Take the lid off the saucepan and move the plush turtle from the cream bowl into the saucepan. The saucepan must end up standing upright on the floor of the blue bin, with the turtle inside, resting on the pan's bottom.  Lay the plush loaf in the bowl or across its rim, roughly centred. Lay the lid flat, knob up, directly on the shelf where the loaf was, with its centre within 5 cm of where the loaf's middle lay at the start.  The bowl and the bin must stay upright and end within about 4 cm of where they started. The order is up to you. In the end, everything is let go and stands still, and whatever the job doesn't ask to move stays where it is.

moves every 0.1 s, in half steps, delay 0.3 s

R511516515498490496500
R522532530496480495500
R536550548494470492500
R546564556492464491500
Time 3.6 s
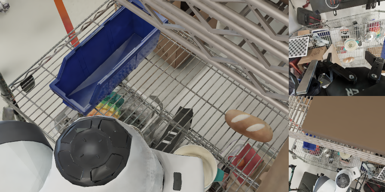C560 R507681302520597513435503575088e400602219

R548564555492464491500
R553564556492462491500
R555560557492460491500
R556552554493462490500
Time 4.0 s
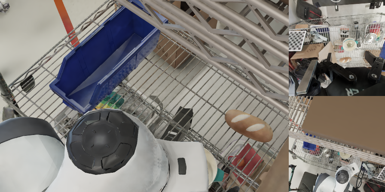C560 R510687308522597514426507566088e405601223

R558554558493462488500
R559556559493462488500
R556552558491462489500
R557556560491462489500
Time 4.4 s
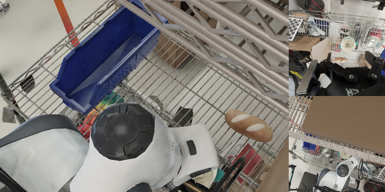C560 R516697316523596514415513551088e414599231

R560556561491460489500
R558554558493462488500
R561556559493462488500
R561558560493460488500
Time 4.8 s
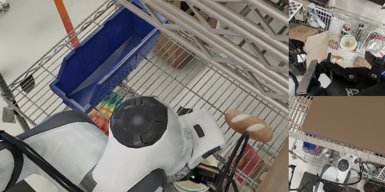C560 R522706324525596515408518535088e424599240

R558554558493462488500
R560556561493462488500
R559558564493462488500
R556554563493464490500
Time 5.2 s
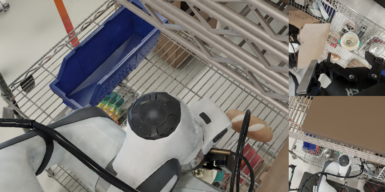C560 R528714332527595516404524516088e432602250

R557556565493462490500
R556558569493460490500
R553554566493462490500
R556558567495462489500
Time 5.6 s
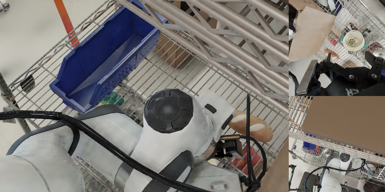C560 R535723339528594517404529498088e441606259

R558560568495462489500
R557556565496464491500
R559558566495462489500
R560558568495460489500
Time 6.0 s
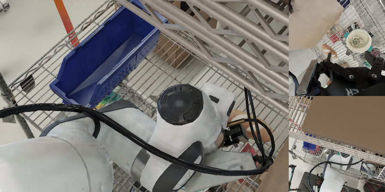C560 R540732348529594519408533479088e448612267

R559556564495462489500
R559558566495462489500
R560558568495460489500
R559556566495462489500
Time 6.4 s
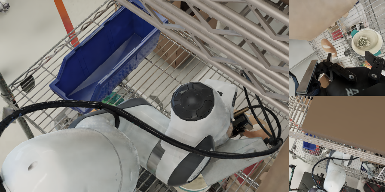C560 R546741356529593521415535461088e456620274

R560558568497462488500
R561560569497460488500
R559556566497462488500
R556552563498466490500
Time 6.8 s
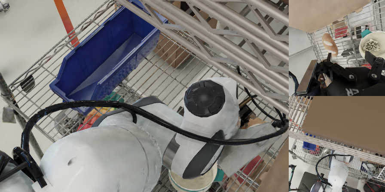C560 R552750364529593522425537445088e464630279

R553546556498470490500
R546538550497474493500
R540530541498478495500
R532524534498482495500
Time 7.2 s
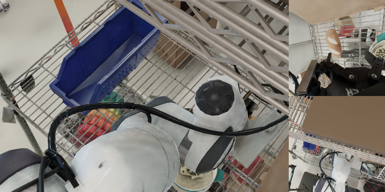C560 R559758372529592525438538432088e471641283

R526514524498486496500
R521512519497488499500
R518510516497488499500
R517510514497490499500
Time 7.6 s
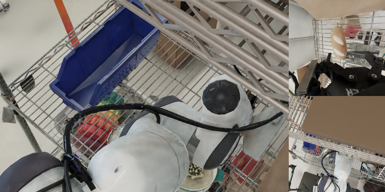C560 R563763377530591527446540426088e474649285

R517510514497490499500
R515512513497490499500
R514510511497490499500
R510506509498492501500
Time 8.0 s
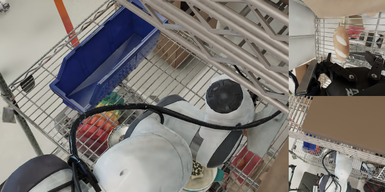C560 R565765379530591528450540423088e476653285

R509502505
R507500501
R506498499
R504498500
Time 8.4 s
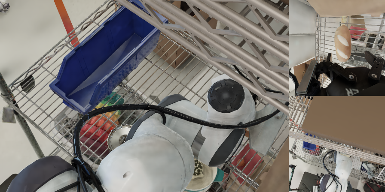C560 R566767381530591528453540421088e477656286

hold
hold
hold
hold
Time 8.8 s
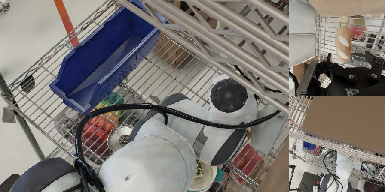C560 R566766381529591528454539421088e477657285

hold
hold
hold
hold
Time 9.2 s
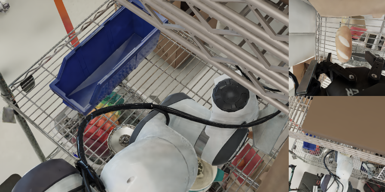C560 R567766381529592528454539420088e478657285

R510522507499500498500
R519546514500498496500
R529570522
R537588530502498495500
R533570529502498495500
R533560529503498492500
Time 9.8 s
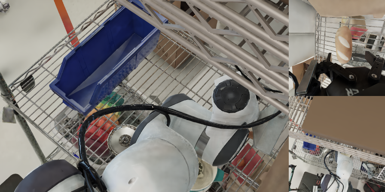C560 R568769381529592528454539420088e478660286

R531550530503498492500
R523530527502498495500
R516518521
R508506518501498497460
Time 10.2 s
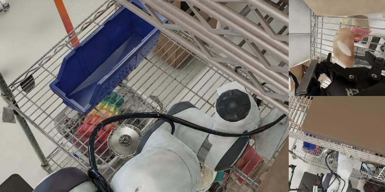C560 R571780383530591529456540420088e480673287

R505498515501498497460
R501496513501498497460
R498498510499500498460
R494500507499500498460
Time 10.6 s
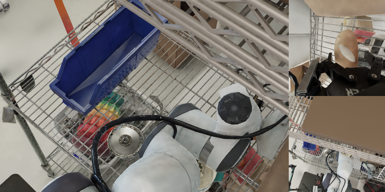C560 R574784385531590530457541420081e480680288

R495502504500500500460
R496486500500500500460
R497468497500502500460
R486446497500502500460
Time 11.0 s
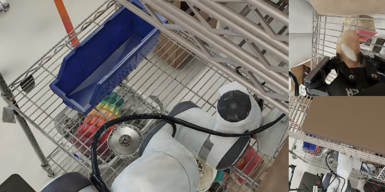C560 R574783387531590530457542420048e479681289

R473426499498502501460
R471436493
R472454486
R480476478
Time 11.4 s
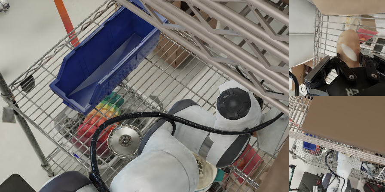C560 R574780388532590531458543420047e479679289

R484490474497504503490
R487496475496504502490
R488498477
R486504482
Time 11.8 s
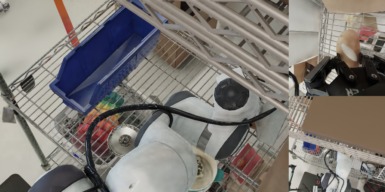C560 R572774390532589532459543419047e478673289

R482512488
R483520492
R488520497
R496514500
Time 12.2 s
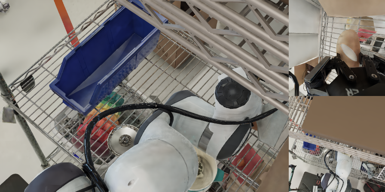C560 R572771388532590530457542420047e478669289

R501504502
R504498505
R506498504
R506498504
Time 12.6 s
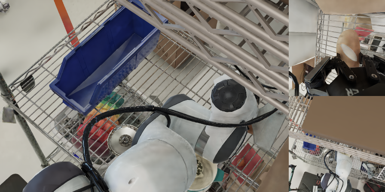C560 R570774386531590529457541419047e478668288

R506498504
R504498505
R504498505
R503500503
R502502504
R501504502
R501504502
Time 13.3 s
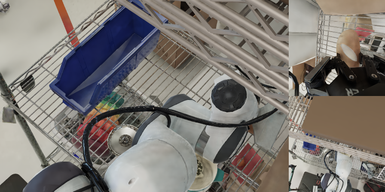C560 R570773387532590530458542420047e478668288

R501504502
R476504504501504502490
R449506509501508502490
R422504510501512502490
R401500508500514500490
R395494500497516499490
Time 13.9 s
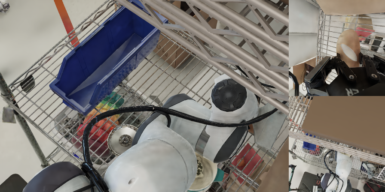C560 R570773387532590530457542420047e478668289

R394486492497518499490
R395482485498518501490
R398480481498518501490
R397482480498518501490
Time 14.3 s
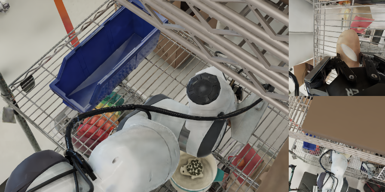C560 R558776392534590529452543423047e472664294

R395482478498518501490
R395484480498518501490
R406494480498516501490
R419502479500514500490
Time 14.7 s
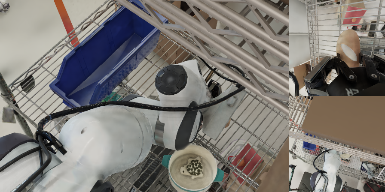C560 R544775394536590526446542427047e463657299

R436508478500512500490
R451508478500512500490
R464504478500510500490
R477504482502506499490
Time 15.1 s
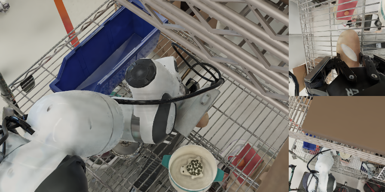C560 R530777395537590522442542430047e454653303

R486506482
R491510484
R494512485
R495514489
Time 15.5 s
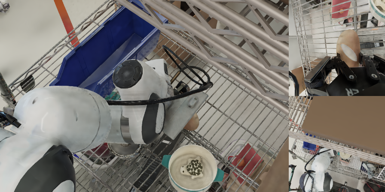C560 R525779395538590521439541432047e450652305

R494516492
R495514493
R496508495
R498502496
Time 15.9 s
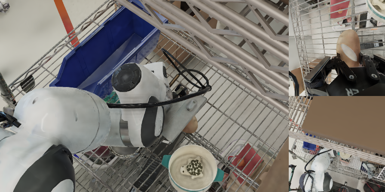C560 R524781393538590520439541432047e450653306

R498498496
R498498496
R498500495502502499540
R498500495500502500540
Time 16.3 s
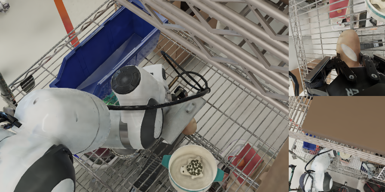C560 R524783393538590521439541433047e450654306

R498500495500500500540
R498500496501500502534
R498500496501500502526
R499498498501500502517
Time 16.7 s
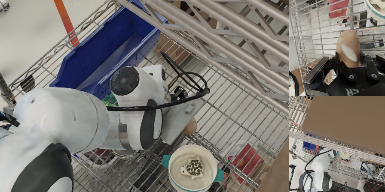C560 R524783393539590521439542433058e449654306

R499498498500500500509
hold
hold
hold
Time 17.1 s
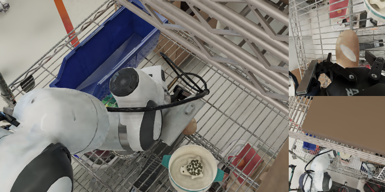C560 R524783393539590521439542433088e449654306

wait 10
R489472494
R477446488
R455418476501504502500
R436400464500508504500
R435418461506522513500
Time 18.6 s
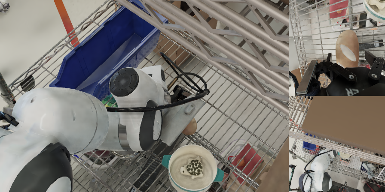C560 R523781392539590521439542433088e448652306

R439442459508534518500
R446470456509544525460
R449488459509548526460
R447498464509550526460
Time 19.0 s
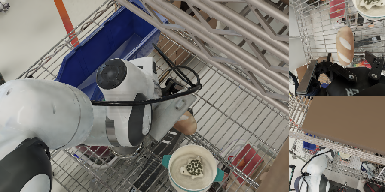C560 R516769391538590523434543438088e444641303

R445500469510550528461
R442500473510550528471
R443498475510550528480
R443496475512550527489
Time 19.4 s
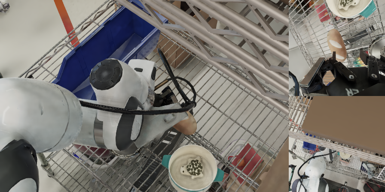C560 R510767385532592521417538459062e441634299

R446494476512550527500
R446494476512550527500
R447492478513550529500
R447492479515548529500
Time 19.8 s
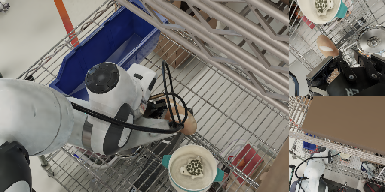C560 R503767381526595520406529484038e440631297

R453492481513544525500
R463492486511534519500
R470492491510530518500
R474492496511526515500
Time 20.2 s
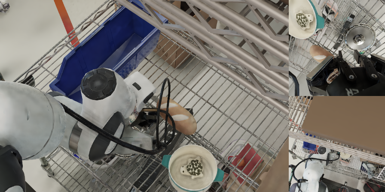C560 R495767377519596520402517510038e439627294

R480492498510522513500
R480492500509520511500
R486494502507516510500
R485494505508516509500
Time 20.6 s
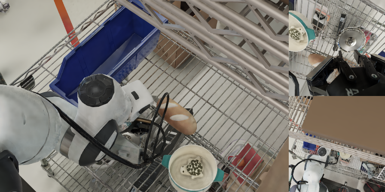C560 R490767375514597522404509526038e439625292

R485494505508518509500
R487494506508514508500
R492494508505508507500
R496492511504504505500
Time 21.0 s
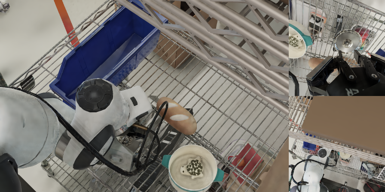C560 R488767373512597523406504534038e439624291

R499492512
R500494511
R499494512
R500496511
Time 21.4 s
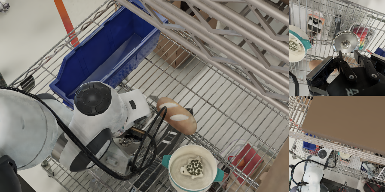C560 R487767373512596524408502538038e439623290

R501496508
R503498507
R502500505
R502502505
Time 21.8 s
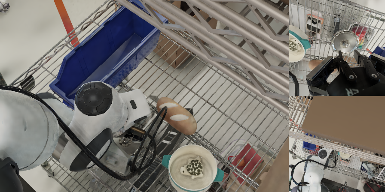C560 R487766373511596525408500539038e440623289

R502502505
R502502504
R502504504
R501504502
R500504500
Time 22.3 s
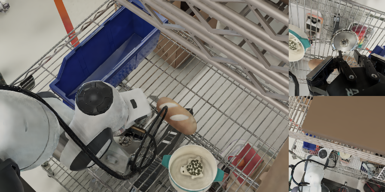C560 R487765374511596525408500539038e440623289

R500506500
R500506500
R500504500
hold
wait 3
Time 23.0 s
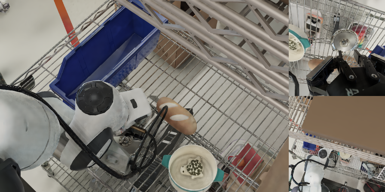C560 R487766374511596525408500539038e440623289

R501526502
R502552504
R502566504
R505572507
R508560509
R510548509
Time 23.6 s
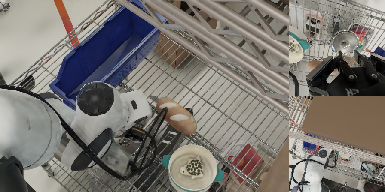C560 R486769374510596524408500539038e441625291

R508526509504500498492
R508512508504498498492
R506500508504498498494
R505496507
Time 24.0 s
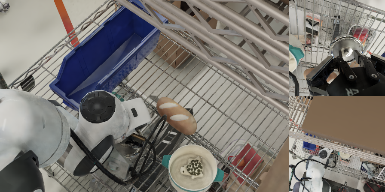C560 R486778374510597523408500539037e443631295

R503498503
hold
hold
hold
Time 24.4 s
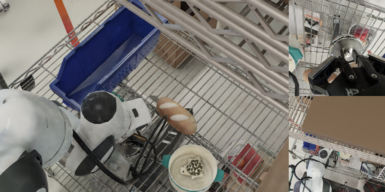C560 R487779375510597524408500539029e444632296

hold
hold
hold
hold
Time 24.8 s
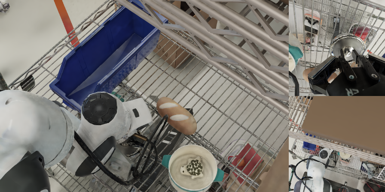C560 R487779375510596525408500539029e445632296

R498498496500500500470
R498498496500500500470
R498498496500500500473
R498498496500500500482
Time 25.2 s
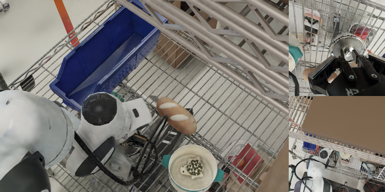C560 R487779375510596525408500538028e445632296

R498498496500500500484
R498498496500500500484
R498498496500500500484
hold
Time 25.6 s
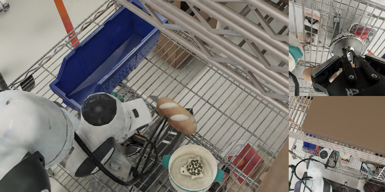C560 R487779375510596525408500538016e445632296

hold
hold
hold
R502480499
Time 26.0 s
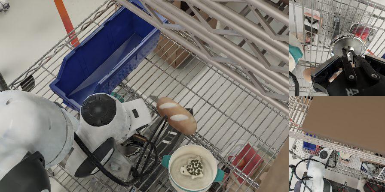C560 R487779375511596526408500538016e445632296

R504462500
R520434502
R535412504
R546404501
R555402500
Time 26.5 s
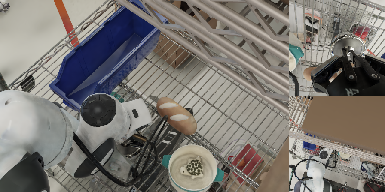C560 R488777375511596526408500539016e445631295

R542432497
R526460500
R513484501
R505498502
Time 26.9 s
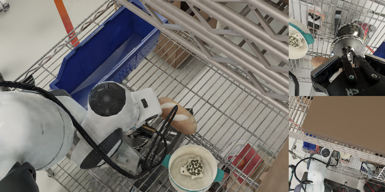C560 R493765376511596527408499539016e444625289

R505500502
R505500502
R508498503
R507498506
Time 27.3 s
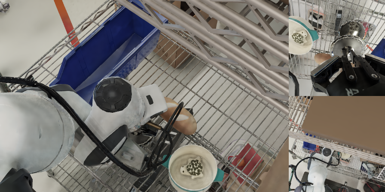C560 R495762375510596527408499539016e444623287

R506498508
R501500508
R500502504
R499504503
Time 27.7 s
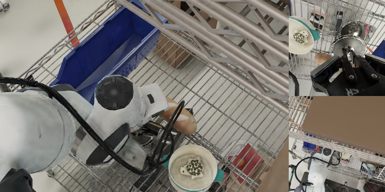C560 R496761375510596526407500537016e444623287

R501504502
R502504499
R503504501
hold
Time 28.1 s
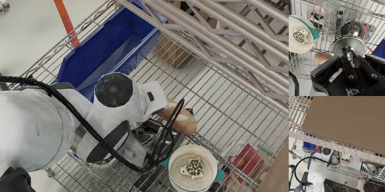C560 R496761376510596525407500538016e443623287

hold
hold
hold
hold
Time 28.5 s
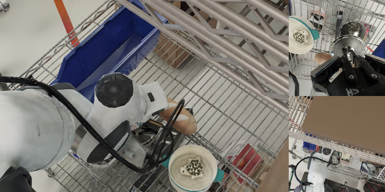C560 R496762375510596525408500538016e444623288

hold
R528500503500508500490
R557500506500514500490
R582500508500520500490
R596502510498522501490
R600506513498522501490
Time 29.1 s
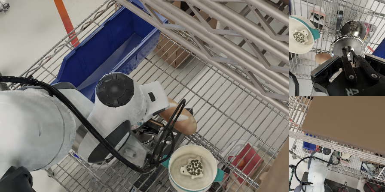C560 R497761376511596525408500540016e444624288

R573506512499516503490
R574508514501518502490
R576508515501520502490
R589508514501522502490
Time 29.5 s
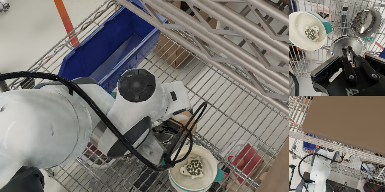C560 R511761376514596523413501550016e447627290

R571506513501518502490
R575510513501518502490
R579514516502520504490
R588516516502522504490
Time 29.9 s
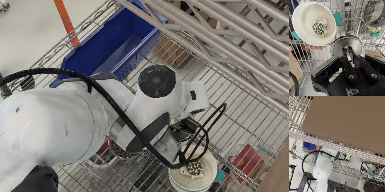C560 R523761378517596522418501558016e450631292

R572514514502518504490
R576518515502518504490
R580522518502520504490
R589526520502522504490
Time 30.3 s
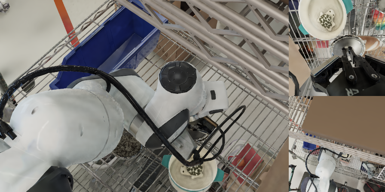C560 R534762378519596520424501565016e454637294

R572524519502518504490
R574528520503518503490
R579530520503520503490
R588532522503524503490
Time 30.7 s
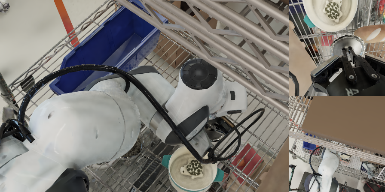C560 R546763379521596518431502572016e458644296

R573528518503518503490
R570542520503518503490
R566554521503516503490
R564560522503516503490
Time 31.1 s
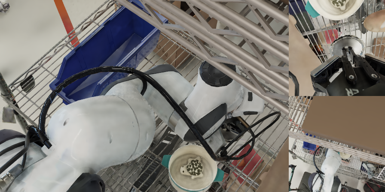C560 R557766380523596515438502579016e463654298

R555552520505512502490
R538554516505508502490
R522550515505504502490
R510546513504502505490
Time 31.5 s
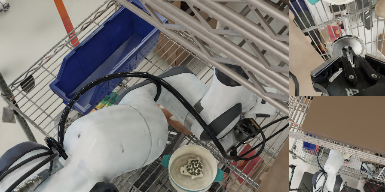C560 R566772381524596513445503583016e467666299

R505538511504502505490
R503532507504502505490
R504524505504502505490
R503522503504502505490
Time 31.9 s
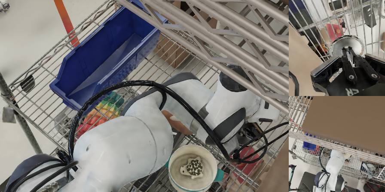C560 R569779382525596513446503584016e470677298

R503520503504502505490
R502522504504502505490
R501522502504502505490
R501518502504502505490
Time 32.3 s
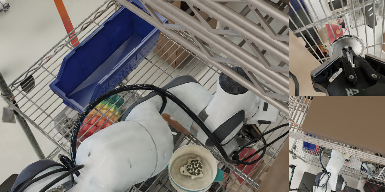C560 R569783383525596513446503584016e470681298

R501512502504502505490
R503506501504502505490
R502504499504502505490
R500502500504502505490
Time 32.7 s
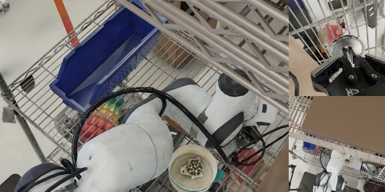C560 R569785383525596513446503584016e470684298

R499504498
R498504501503500503524
R496502502502500504524
R497502503501498502523
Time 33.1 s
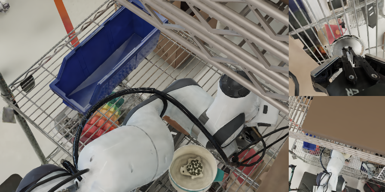C560 R570786383524596513447502585016e471685298

R497500503501498502516
R498500501500498500507
R498502501
hold
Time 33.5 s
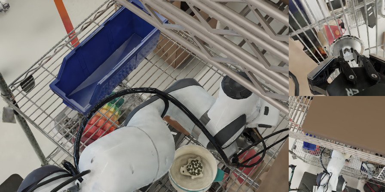C560 R570786383523596514448500585036e471685297

hold
hold
hold
hold
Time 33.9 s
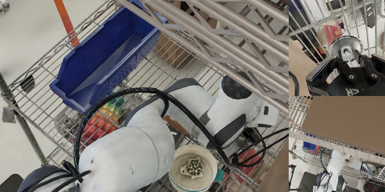C560 R569786383523596514448500585040e471685297

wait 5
R500474500
R499448498
R483416486501504506500
R465392470499508512500
R438402448496514521520
R414418433494518531520
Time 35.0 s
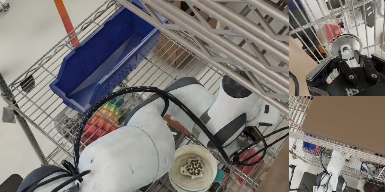C560 R570783384524596515447500585040e471683297

R400438426493520534517
R393456420494522536508
R390468417494524536500
R392474418495524533500
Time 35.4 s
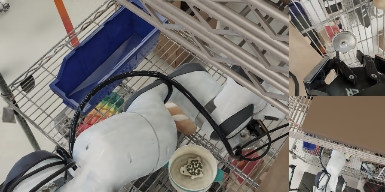C560 R567770381517598514452496588055e470669297

R393482416495526533500
R393486416497526532500
R396490417496528530500
R402490421495526528500
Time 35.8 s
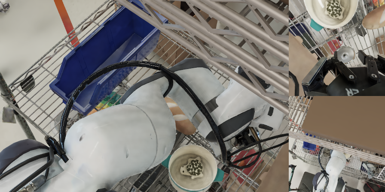C560 R555767372503599511460491591060e468656295

R412490429496524526500
R423488438497520523500
R435488446497518519500
R444488452498518516500
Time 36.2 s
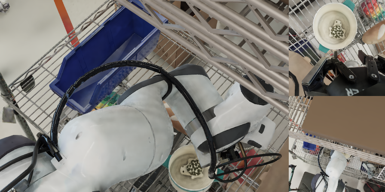C560 R544767363490599509470488595060e466647292

R455488463499516512500
R460488467498514510500
R463488470498514510500
R466488471498514510500
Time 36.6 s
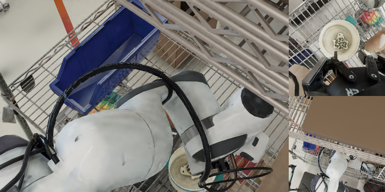C560 R537768358483598510476486596060e465642290

R467488471498514510500
R467488471497512508500
R470488472497512508500
R474486476498512505500
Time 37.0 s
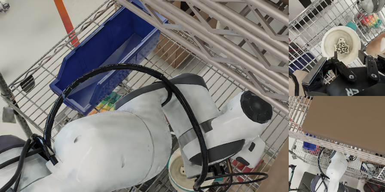C560 R534768356480597510479486597060e465641289

R478486479498510505500
R481486482498510505500
R484486483499510503500
R484488483499510503500
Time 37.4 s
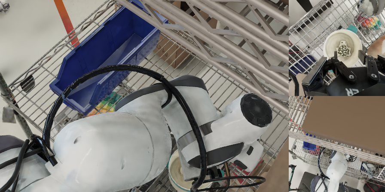C560 R532768355478597510480486597060e465640288

R486488482499510503500
R487488486499508503500
R493492490
R496496495
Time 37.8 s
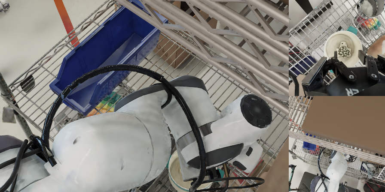C560 R531768354477597510482486597060e464639288

hold
R501504502
R503504503
R506504504
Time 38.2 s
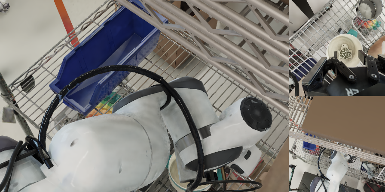C560 R530766352476597510485486598060e464636286

R508504503
R508504503
R506504504
R505504502
R505504502
R503504503
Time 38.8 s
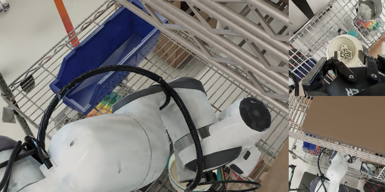C560 R529766352476597510485486598060e464636286

R503504501
R496528506499500498472
R487550510500500496472
R480568513499500494475
R476572510499500494484
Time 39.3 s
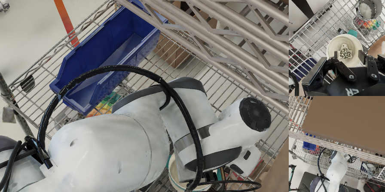C560 R530766352477597510485486598058e464637286

R477560508500500496494
R483548505
R490536502
R494528501
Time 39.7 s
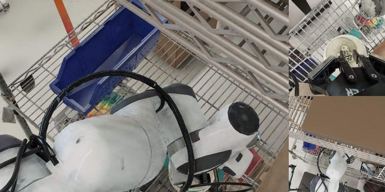C560 R528775354479597510484486598031e464640288

R496518500
R496516502
R497516503
R497516503
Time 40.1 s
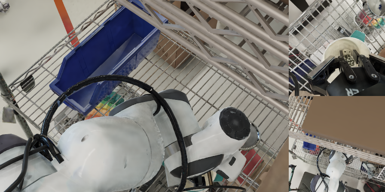C560 R526781354480598510485487598032e465643290

R497518503
R500520504
R500518504
R502512505
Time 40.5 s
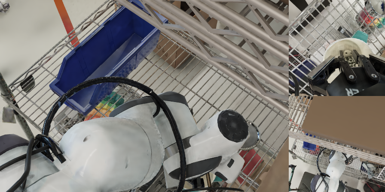C560 R526783354480598510485487598032e465644291

R502506505
R503502507
R503500507
R503500507503498501468
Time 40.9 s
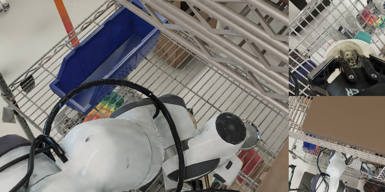C560 R525786353481598510485487598032e466645291

R502502505503498501468
R501502502501498502471
R500502500500498500480
R499500498500498500483
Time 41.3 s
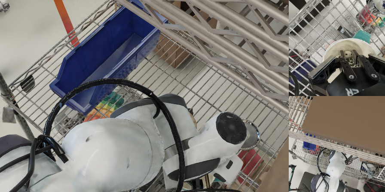C560 R526785354481598510485487598025e466646291

R499500498500498500483
R499498498500500500483
hold
hold
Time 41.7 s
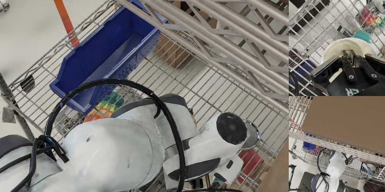C560 R526786355481598511485486598017e466646291

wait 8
R496478486
R495458474
R494420472
R491386474
R486374478499482498490
R480378480498466496490
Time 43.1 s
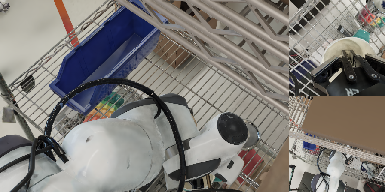C560 R527784354481598511485486598017e465644291

R469404483497452493490
R458428488496446491490
R438460499495444489490
R421482508495444489490
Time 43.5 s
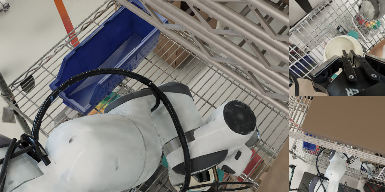C560 R528768354482598512477484596017e462635287

R411496517495442489490
R411502521497442488490
R416504523500442485490
R423504523500442485490
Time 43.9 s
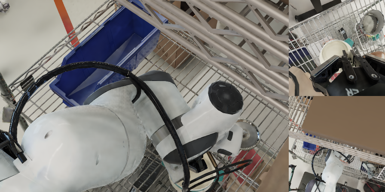C560 R520762355484598506452487587017e457629285

R425506522502442484490
R425508522502442484490
R426510521503444486490
R432512519501448487490
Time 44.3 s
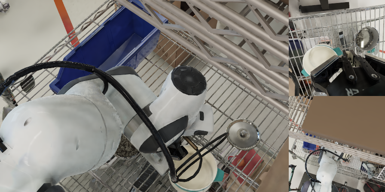C560 R508764360488599502429490569017e452628287

R449508514501458488490
R459506511502464490490
R466502508502470490490
R473502508502472490490
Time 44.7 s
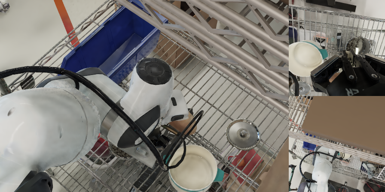C560 R497767365493600499413494549017e449627289

R475500507500476491490
R476498506501480493490
R483496505502484495490
R485498505502486495490
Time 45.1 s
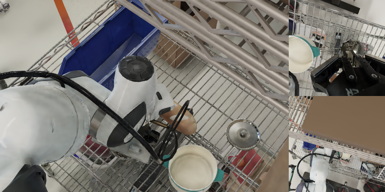C560 R492768367496600499407496536017e447627290

R486498504502484495490
R485500505501484493490
R483498505501484493490
R486498504502488495490
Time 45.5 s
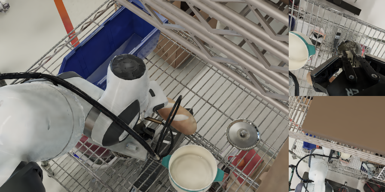C560 R489769368497600499405497530017e446627291

R490496502502492495490
R496496502502494495490
R498494501502494495490
R498494501503494497490
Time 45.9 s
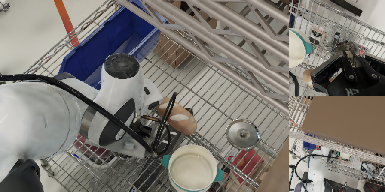C560 R487769368498600499403498525017e445627291

R497494499503496497490
R497494497
R497494497
R497494499
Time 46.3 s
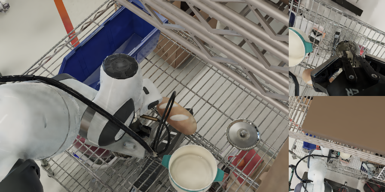C560 R487770369499600499403499524017e445627291

hold
hold
hold
hold
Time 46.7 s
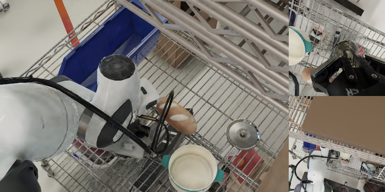C560 R487769368500600500403500523016e444626290

hold
R503522501
R501542502
R501554502
R502562504
R502560505
R506556508
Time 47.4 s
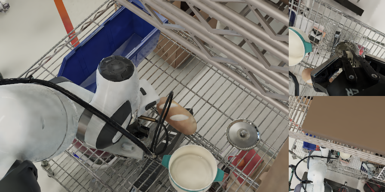C560 R487770368500600500403500523016e445626291

R507540510
R508536514
R509532516
R510532518
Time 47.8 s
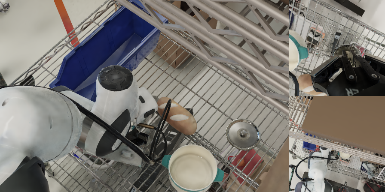C560 R486777367500600500403500523016e446630293

R509528516
R509530516
R509532516
R509534516
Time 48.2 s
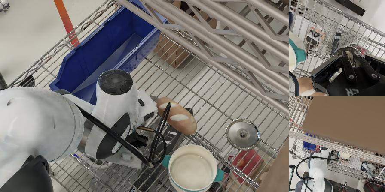C560 R486780366500600500403500522016e446631294

R509532516
R509526516
R509520516
R509516516
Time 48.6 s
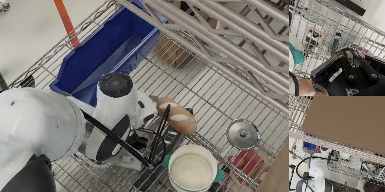C560 R486782366500600500403500522016e447633295

R509514516
R507512512500500500514
R506510508498500501510
R502506504498500501510
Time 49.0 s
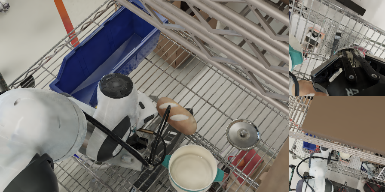C560 R486784367500600500403500523016e447634296

hold
hold
R498496495
R498496495
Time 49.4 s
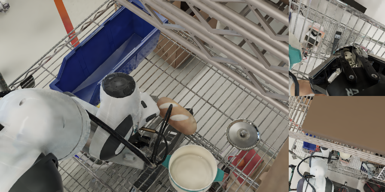C560 R487786369500600501403500523027e448636297

R498496495
R498496496
R498496496
R499496498
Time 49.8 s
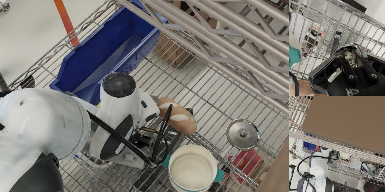C560 R487786369500600500403500522026e448636297

R499496498
R499496498
R499496498
R499496498
R499496498
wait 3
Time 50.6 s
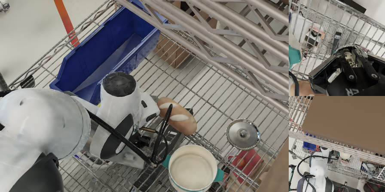C560 R487786369499600500403500523026e448636297

hold
hold
hold
hold
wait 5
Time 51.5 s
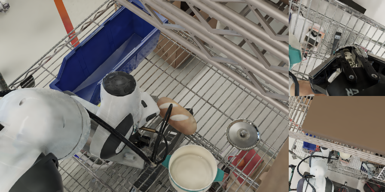C560 R487785368499600499403499523026e448636297

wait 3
R501478502
R501454502
R508438503500496500500
R512430503500494500500
R525448507500484500493
R533470510498476501493
R539492514499468503495
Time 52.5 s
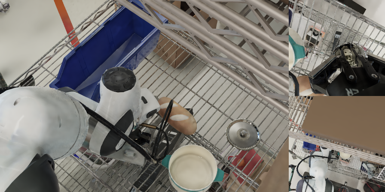C560 R488780369500600500403500522026e448633295

R547504523499466503500
R548510529499466503500
R546518535501466502500
R533534531501476502500
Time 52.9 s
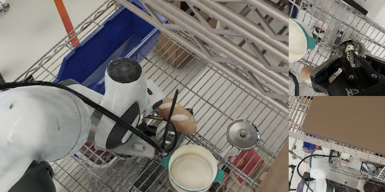C560 R492773369501600500401501513019e448630292

R521548528501484502500
R512546523499490503500
R508546523499492503500
R508542523501492502500
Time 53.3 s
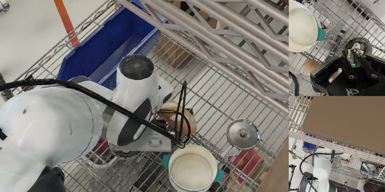C560 R498773371501600500400501501019e452632292

R509540520501492502500
R509534520503494501500
R509534520503494501500
R510534522503494501500
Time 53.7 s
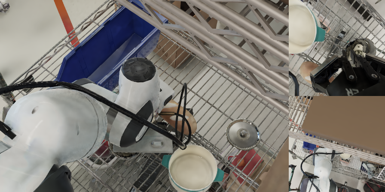C560 R498778371500600499400500500019e453636294

R510536522504494500500
R510536522504494500500
R510532522504494500500
R510526524504494500500
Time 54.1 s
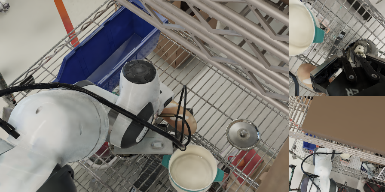C560 R498780371500600498400500499019e453637295

R510522524504494500500
R510518524504494500500
R510518522504494500500
R509518520504494500500
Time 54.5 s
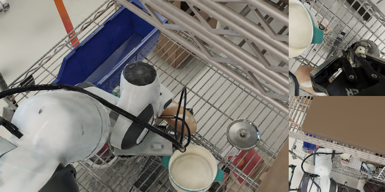C560 R497782371499600498400499499019e454639296

R508518518504496500500
R506514513
R503508507
R500502504
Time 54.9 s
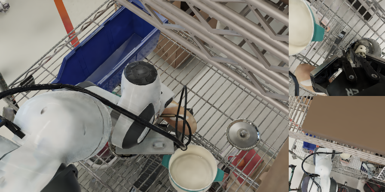C560 R498783372500600498400500498019e454640296

hold
R498496501
R497496499
R497496497
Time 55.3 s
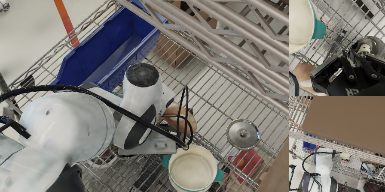C560 R499785374500600500400500497019e455642297

R497496497
R498496496
R498496496
R498496496
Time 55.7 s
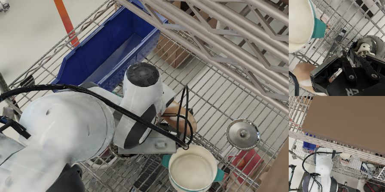C560 R499785374500600500400500497019e455642297

R498496496
R498496496499500498480
R498496496499500498480
R498496496499500498483
R498498496499500498493
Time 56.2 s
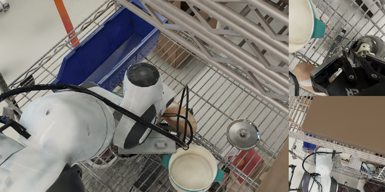C560 R499785374499600500400499497018e455642297

R498500495500500500495
R498502495
R498502495
R498502496
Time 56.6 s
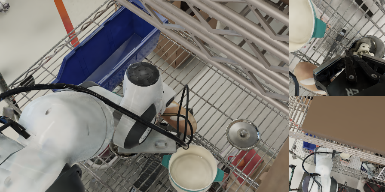C560 R499784374500600500400500497004e455642297

R498502496
hold
hold
R486496508
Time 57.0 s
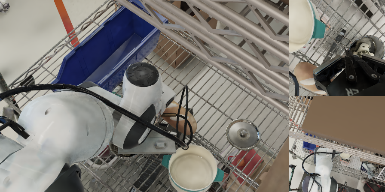C560 R499784374500600500400500497004e455641297

R472488516
R462474523
R456462528
R458430525498500501496
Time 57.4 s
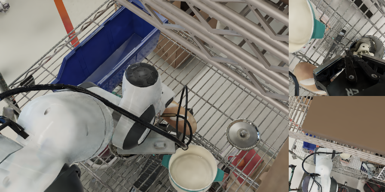C560 R498784374500600500400500497004e455641297

R463402520498498501497
R476374510496484502497
R486356502496470502497
R493352494496458500497
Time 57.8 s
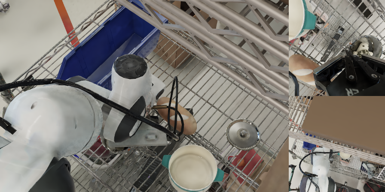C560 R493779378500600501400500494003e451638296

R496356491496452500497
R492376501496448500497
R485396515496446500497
R474428540496448500497
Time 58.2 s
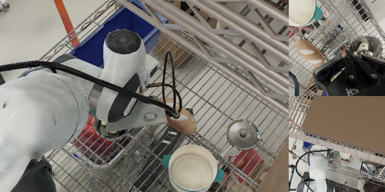C560 R490761381500600501402500480003e448629291

R466452561496450500497
R474472561496462500497
R477484571497464499497
R477494582497464499497
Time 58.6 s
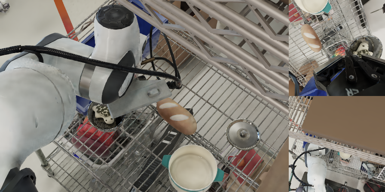C560 R486746384500600501411500455003e445623287

R480500583497466499497
R477502591497466499497
R474502596497464499497
R478500590497466499497
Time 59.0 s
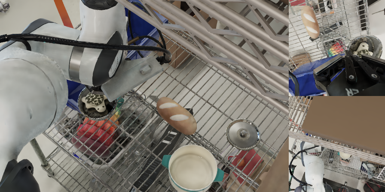C560 R479743392500600501421500439003e444625289

R478500595497466499497
R477500597497464499497
R481500591497466499497
R483500586497470499497
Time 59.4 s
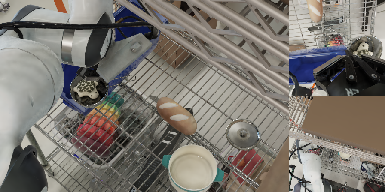C560 R472744403499600501433501426003e444631295

R490502576497474499497
R497500567497478499497
R501500556497482499497
R506500548497486499497
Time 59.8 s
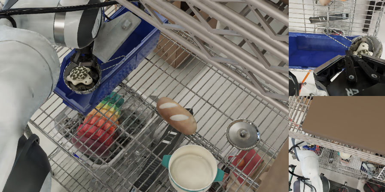C560 R466744413499600501447500415003e443638301

R510500537497492499497
R512498532497494499497
R510498528497494499497
R510498528499494498497
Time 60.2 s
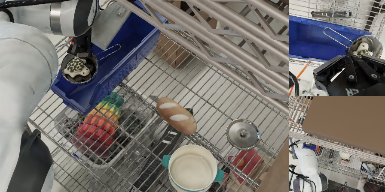C560 R463744420499600501456500410003e442645305

R508498527499492498497
R508498527497492497497
R510498522
R514498516
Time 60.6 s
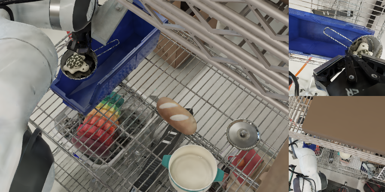C560 R462744423499600501459500409003e441648307

R516498512
R519498509
R520498506
R519496505
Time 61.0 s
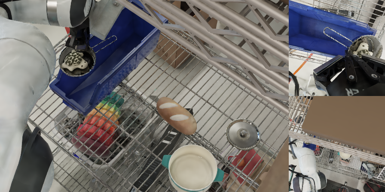C560 R460744425499600500462500407003e440651309

R517496508
R511492510
R508490509
R505490507
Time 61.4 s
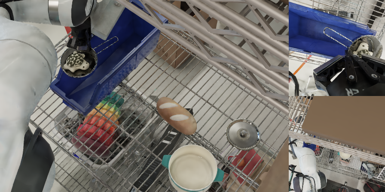C560 R462745425500600498462498407003e441653309

R502492504
hold
hold
hold
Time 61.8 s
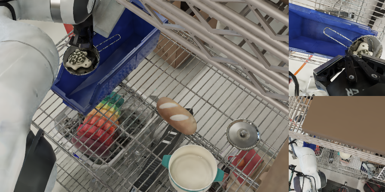C560 R463744426500600499462499408003e441655310

R500502496
hold
hold
hold
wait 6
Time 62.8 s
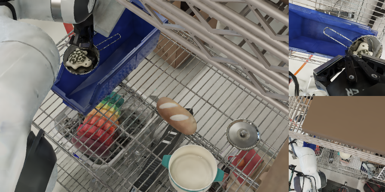C560 R463744426500600499462499408003e441655310

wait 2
R507514501502504499497
R512532503502506499497
R512560503502506499497
R509584505502506499497
R506604508
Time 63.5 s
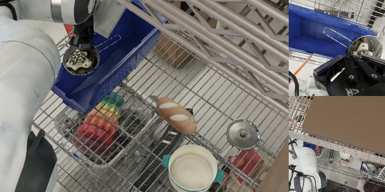C560 R463745426500600499462499408003e441655310

R505612511
R506612513504506498497
R508604514503506497497
R511576515503506497497
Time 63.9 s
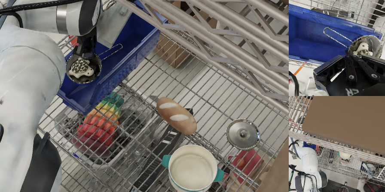C560 R463755425499600498461498408003e442658311

R512564517503506497497
R511552519503506497497
R511548521504506494497
R511540521504504494497
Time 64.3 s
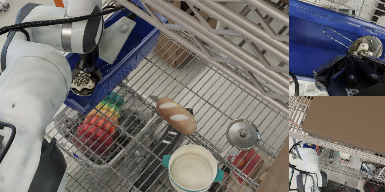C560 R463769424498600498461497408003e443665312

R511538521504504494497
R509534520502504495497
R509532520502504495497
R509526520502504495497
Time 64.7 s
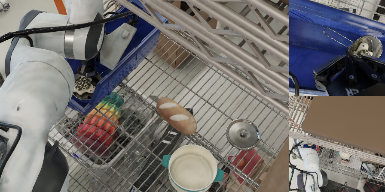C560 R463774424497600498461497408003e443669313

R509526520502504495497
R508526518502504495497
R508528518502504495497
R507526516501502493497
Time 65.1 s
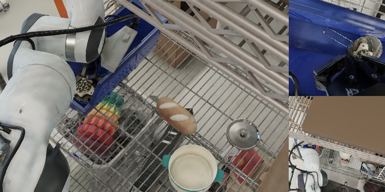C560 R463777424497600498461497408003e443671313

R507522516501502493497
R507518516501502493497
R509514516504502494497
R509512516502502495497
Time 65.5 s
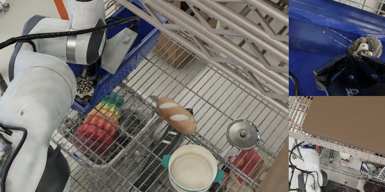C560 R463780424497600498460497408003e443673313

R510512513502504495517
R510512513502502495517
R508510514502502495515
R504504514503504497507
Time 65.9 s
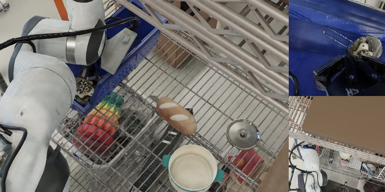C560 R463780424497600499461498408004e443674314

R503500512
R501498508
R502496504
hold
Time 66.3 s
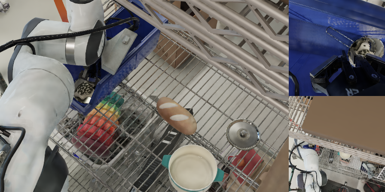C560 R464782425500600499460499408020e442676314

hold
R498500496
R497500497
R498500496
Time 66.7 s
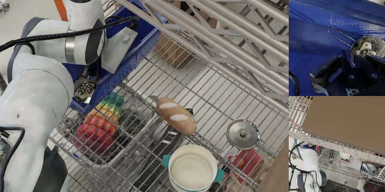C560 R465781427500600500459500409020e441677314

R498500496
R498500496
R498500496
R498500496
R500500496
R500500496
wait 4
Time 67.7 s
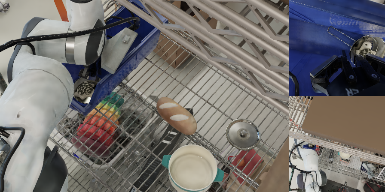C560 R464782426500600500459500409020e441677314

R498496501
R498496501
R497468499
R497440499
R499398498
R498366495
R495348489
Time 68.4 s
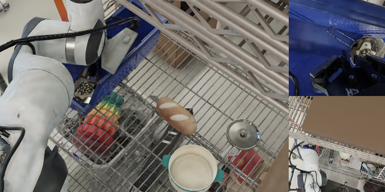C560 R465781426500600500459500409020e442676314

R492340482495504502500
R512372467495508502515
R533410451496514502515
R542448447496516502513
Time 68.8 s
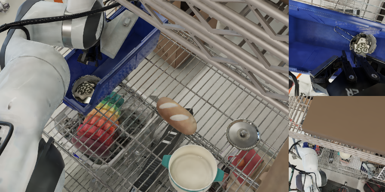C560 R466762429501600503459503409020e442665312

R556482438496516502526
R561500440498514501522
R567510443500514500519
R547508458501512502510
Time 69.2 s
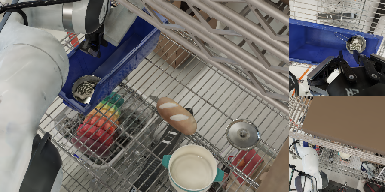C560 R472747424501600502454503411037e444653308

R549508461500512500523
R553506462502512499522
R563508459504512498519
R549506468504510498510
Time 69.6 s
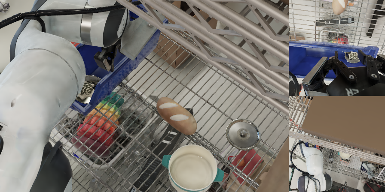C560 R482749416501600502448502414059e449648304

R552510464502510499511
R555514465502510499509
R562520462504512498507
R549516472504508498500
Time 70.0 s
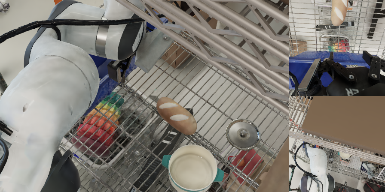C560 R492751410501600502444503417080e452646301

R551522471504508498500
R551526471502508499500
R558532468504510498500
R545524478502508499500
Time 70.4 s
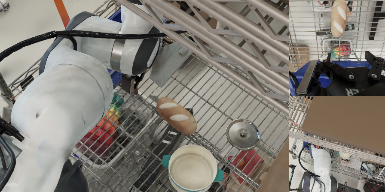C560 R501754404502600503439504421088e456645298

R545526483504506498500
R541526489504506498500
R538528492504506498500
R536528493
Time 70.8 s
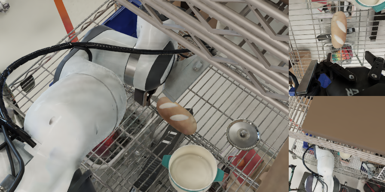C560 R510758397502600503435504424088e459645296

R530528500502504499500
R522522506
R517520510
R515516513504500500500
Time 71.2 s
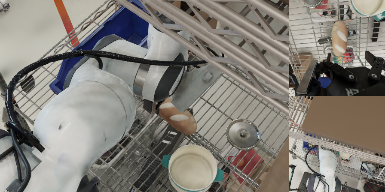C560 R515761393503600504432505427088e461645295

R515516513
R516516512
R517518510504500498500
R516518511
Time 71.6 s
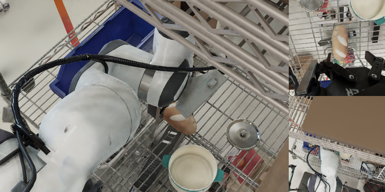C560 R518763391503600504430505428088e462646295

R513514514
R507512516
R504508518
R503508521
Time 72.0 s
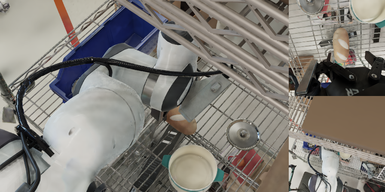C560 R520765390504600504429506429088e463647294

R502508519
R502508519
R502508519
R503506516
R503502516
R503500512
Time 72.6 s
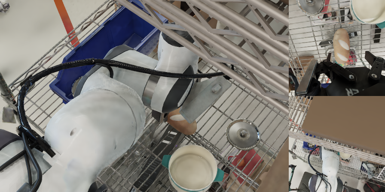C560 R521765390504600505429506430088e464647294

R502498505
hold
hold
R498498495
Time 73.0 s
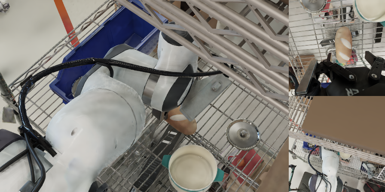C560 R521766392504600506430507429088e464649295

R498500495
R498500495
R498500495
R498500495
R498500495
R498498496
hold
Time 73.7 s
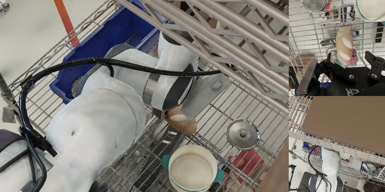C560 R521766393504600506430507429088e464649295

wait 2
R501524502
R503550503
R505578507
R510598513
R514578518
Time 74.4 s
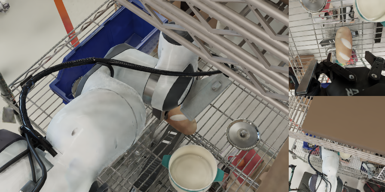C560 R521767392504600505430506429088e464650295

R519570522
R519560524504500494500
R519540522504500494500
R518526521504500494500
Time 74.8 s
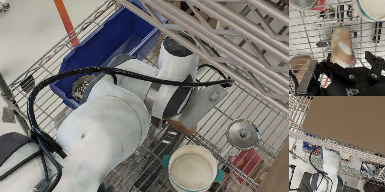C560 R520778391501600503430503429088e465656297

R515514520504498494460
R514506518504498494460
R513504514504498494460
R510506513504498494460
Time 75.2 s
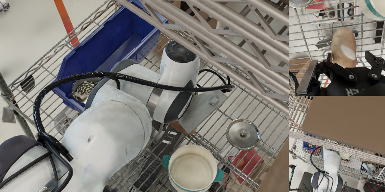C560 R520784392501600504429503429087e466662298

R508508509502500495460
R507508506502500495460
R505506502500500496460
R504506498499500498460
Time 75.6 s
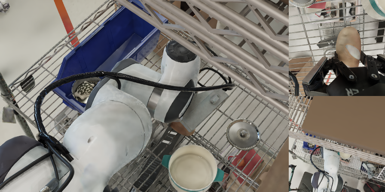C560 R521784393502600505430505429053e466663299

R501504497499500498460
R501504497499502498460
R501504497
R501504497
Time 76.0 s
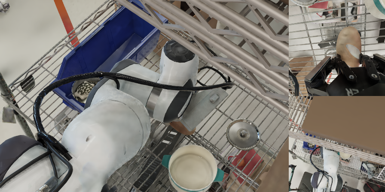C560 R522784394503600506430506429046e466663299

R501504497
R501502497
R501502497
hold
hold
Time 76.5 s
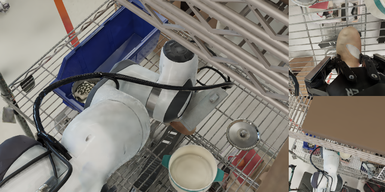C560 R522784394504600506430507429046e466663299

hold
R500476491
R501448487
R505412463
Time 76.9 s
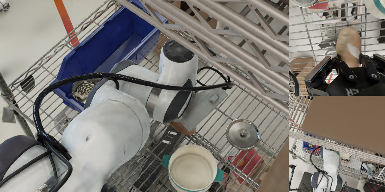C560 R522784394504600506430507429046e466663299

R508378440
R506358419
R500350406
R486384423498494505490
R471422445499492507490
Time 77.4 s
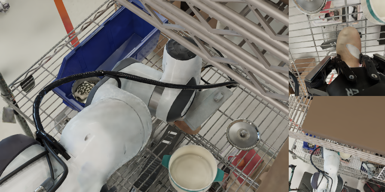C560 R526777392506600506429508430046e466658297

R461456465500492509490
R457474482500492509490
R462478488501492508490
R469476494501492508490
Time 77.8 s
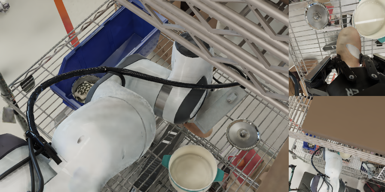C560 R530763383507600505428509431046e466645291

R478474494502494505490
R486476493
R492486492
R496496495
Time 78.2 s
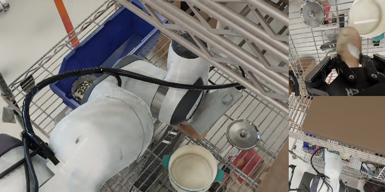C560 R526763382505600505429507430046e465642290

R497504499
R499506503
R502506504
R502504505
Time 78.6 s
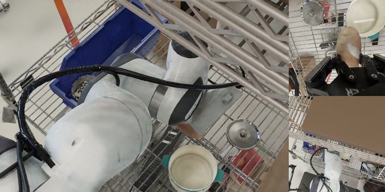C560 R525760381504600506430507429046e465639288

R504504505
R504504505
R504504505
R504504505
R504504505
R510504478
R518502451
R523500422
R525498402
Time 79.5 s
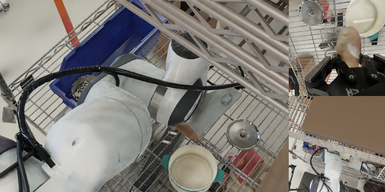C560 R525760380503600506430506429046e465639288

R521490393
R507486416
R499494424
R495502433
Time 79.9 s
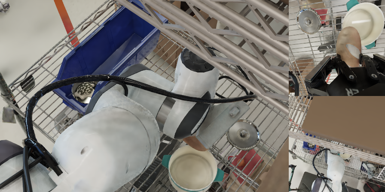C560 R529763372503600505430505429046e467638285

R493510435
R498512440
R499506448
R497506464
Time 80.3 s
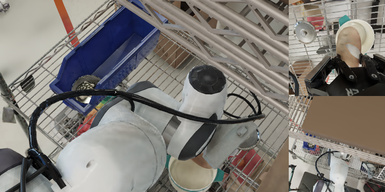C560 R531764361503600504429505429046e468634280

R496506476
R495506485
R496508486
R499512487
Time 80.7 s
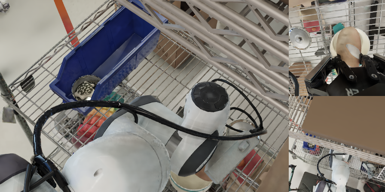C560 R532767355502600505429505429046e469633278

R501514488
R504516489
R505512491
R506508493
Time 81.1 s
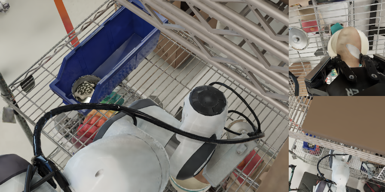C560 R531769354502600505429505429046e469634278

R506504493
R506504493
R506502493
R506502493
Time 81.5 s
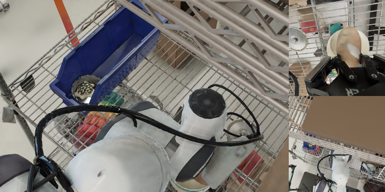C560 R531770354502600505429505429046e469634278

R503502492
R501502493
R499500494499500498540
R499498494497500499540
R499498494497500499540
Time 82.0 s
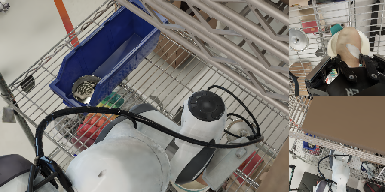C560 R531771354503600506430506429046e469634278

R498496496497500499535
R498494501500500500527
R499494503500500500518
R499494503500500500509
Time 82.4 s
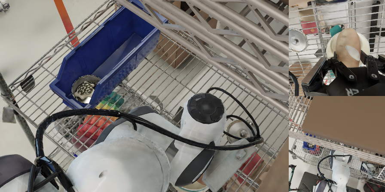C560 R532771353503600506430506429066e469634278

R499494503
R498496501
hold
hold
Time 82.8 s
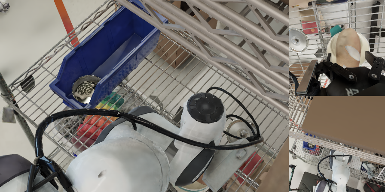C560 R532771353504600506430507429088e469634278

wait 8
R499474498
R497446497
R487406495
R473376494
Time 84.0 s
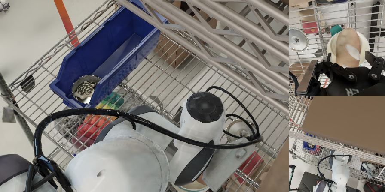C560 R532771353504600506430507428088e469633277

R458370494
R447374495
R456418493
R469458494
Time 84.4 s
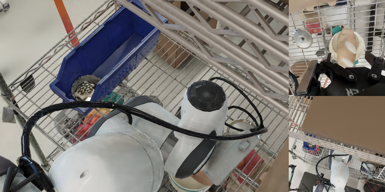C560 R531759353505600505431507428088e465627275

R482490495
R491506500
R495510504503504503500
R497506508503504503500
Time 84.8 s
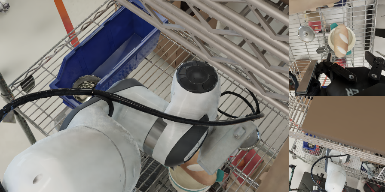C560 R526745352505600504431507428088e458619270

R498504510
R500502511
R501502508
R503504507
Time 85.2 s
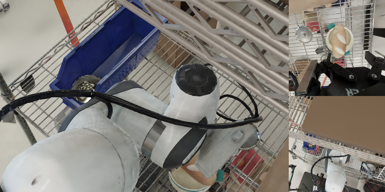C560 R525745351504600504430506429088e458618270

R505504507
R505504507
R505502507
R504500505
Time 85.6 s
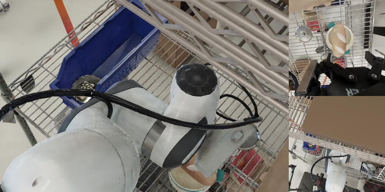C560 R525745351503600505430506429088e458618269

R504500505
R503498503
R503500503
hold
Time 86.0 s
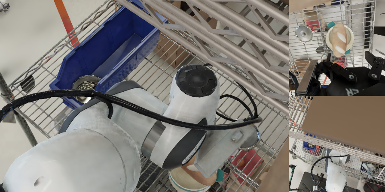C560 R525746352503600505430506429088e458619270

hold
hold
hold
hold
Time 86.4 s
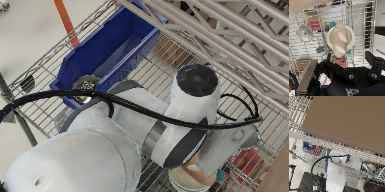C560 R525746352504600505430506429088e458619270

hold
hold
hold
hold
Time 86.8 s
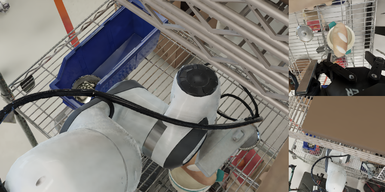C560 R525746352504600505430506429088e458619270

hold
hold
hold
hold
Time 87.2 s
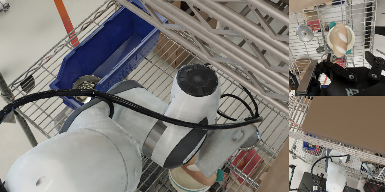C560 R525746352504600505430506429088e458619270

hold
hold
hold
hold
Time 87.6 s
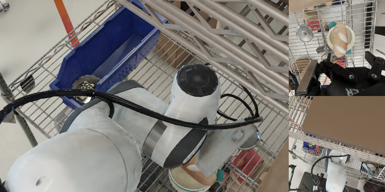C560 R525746352504600505430506429088e458619270

done
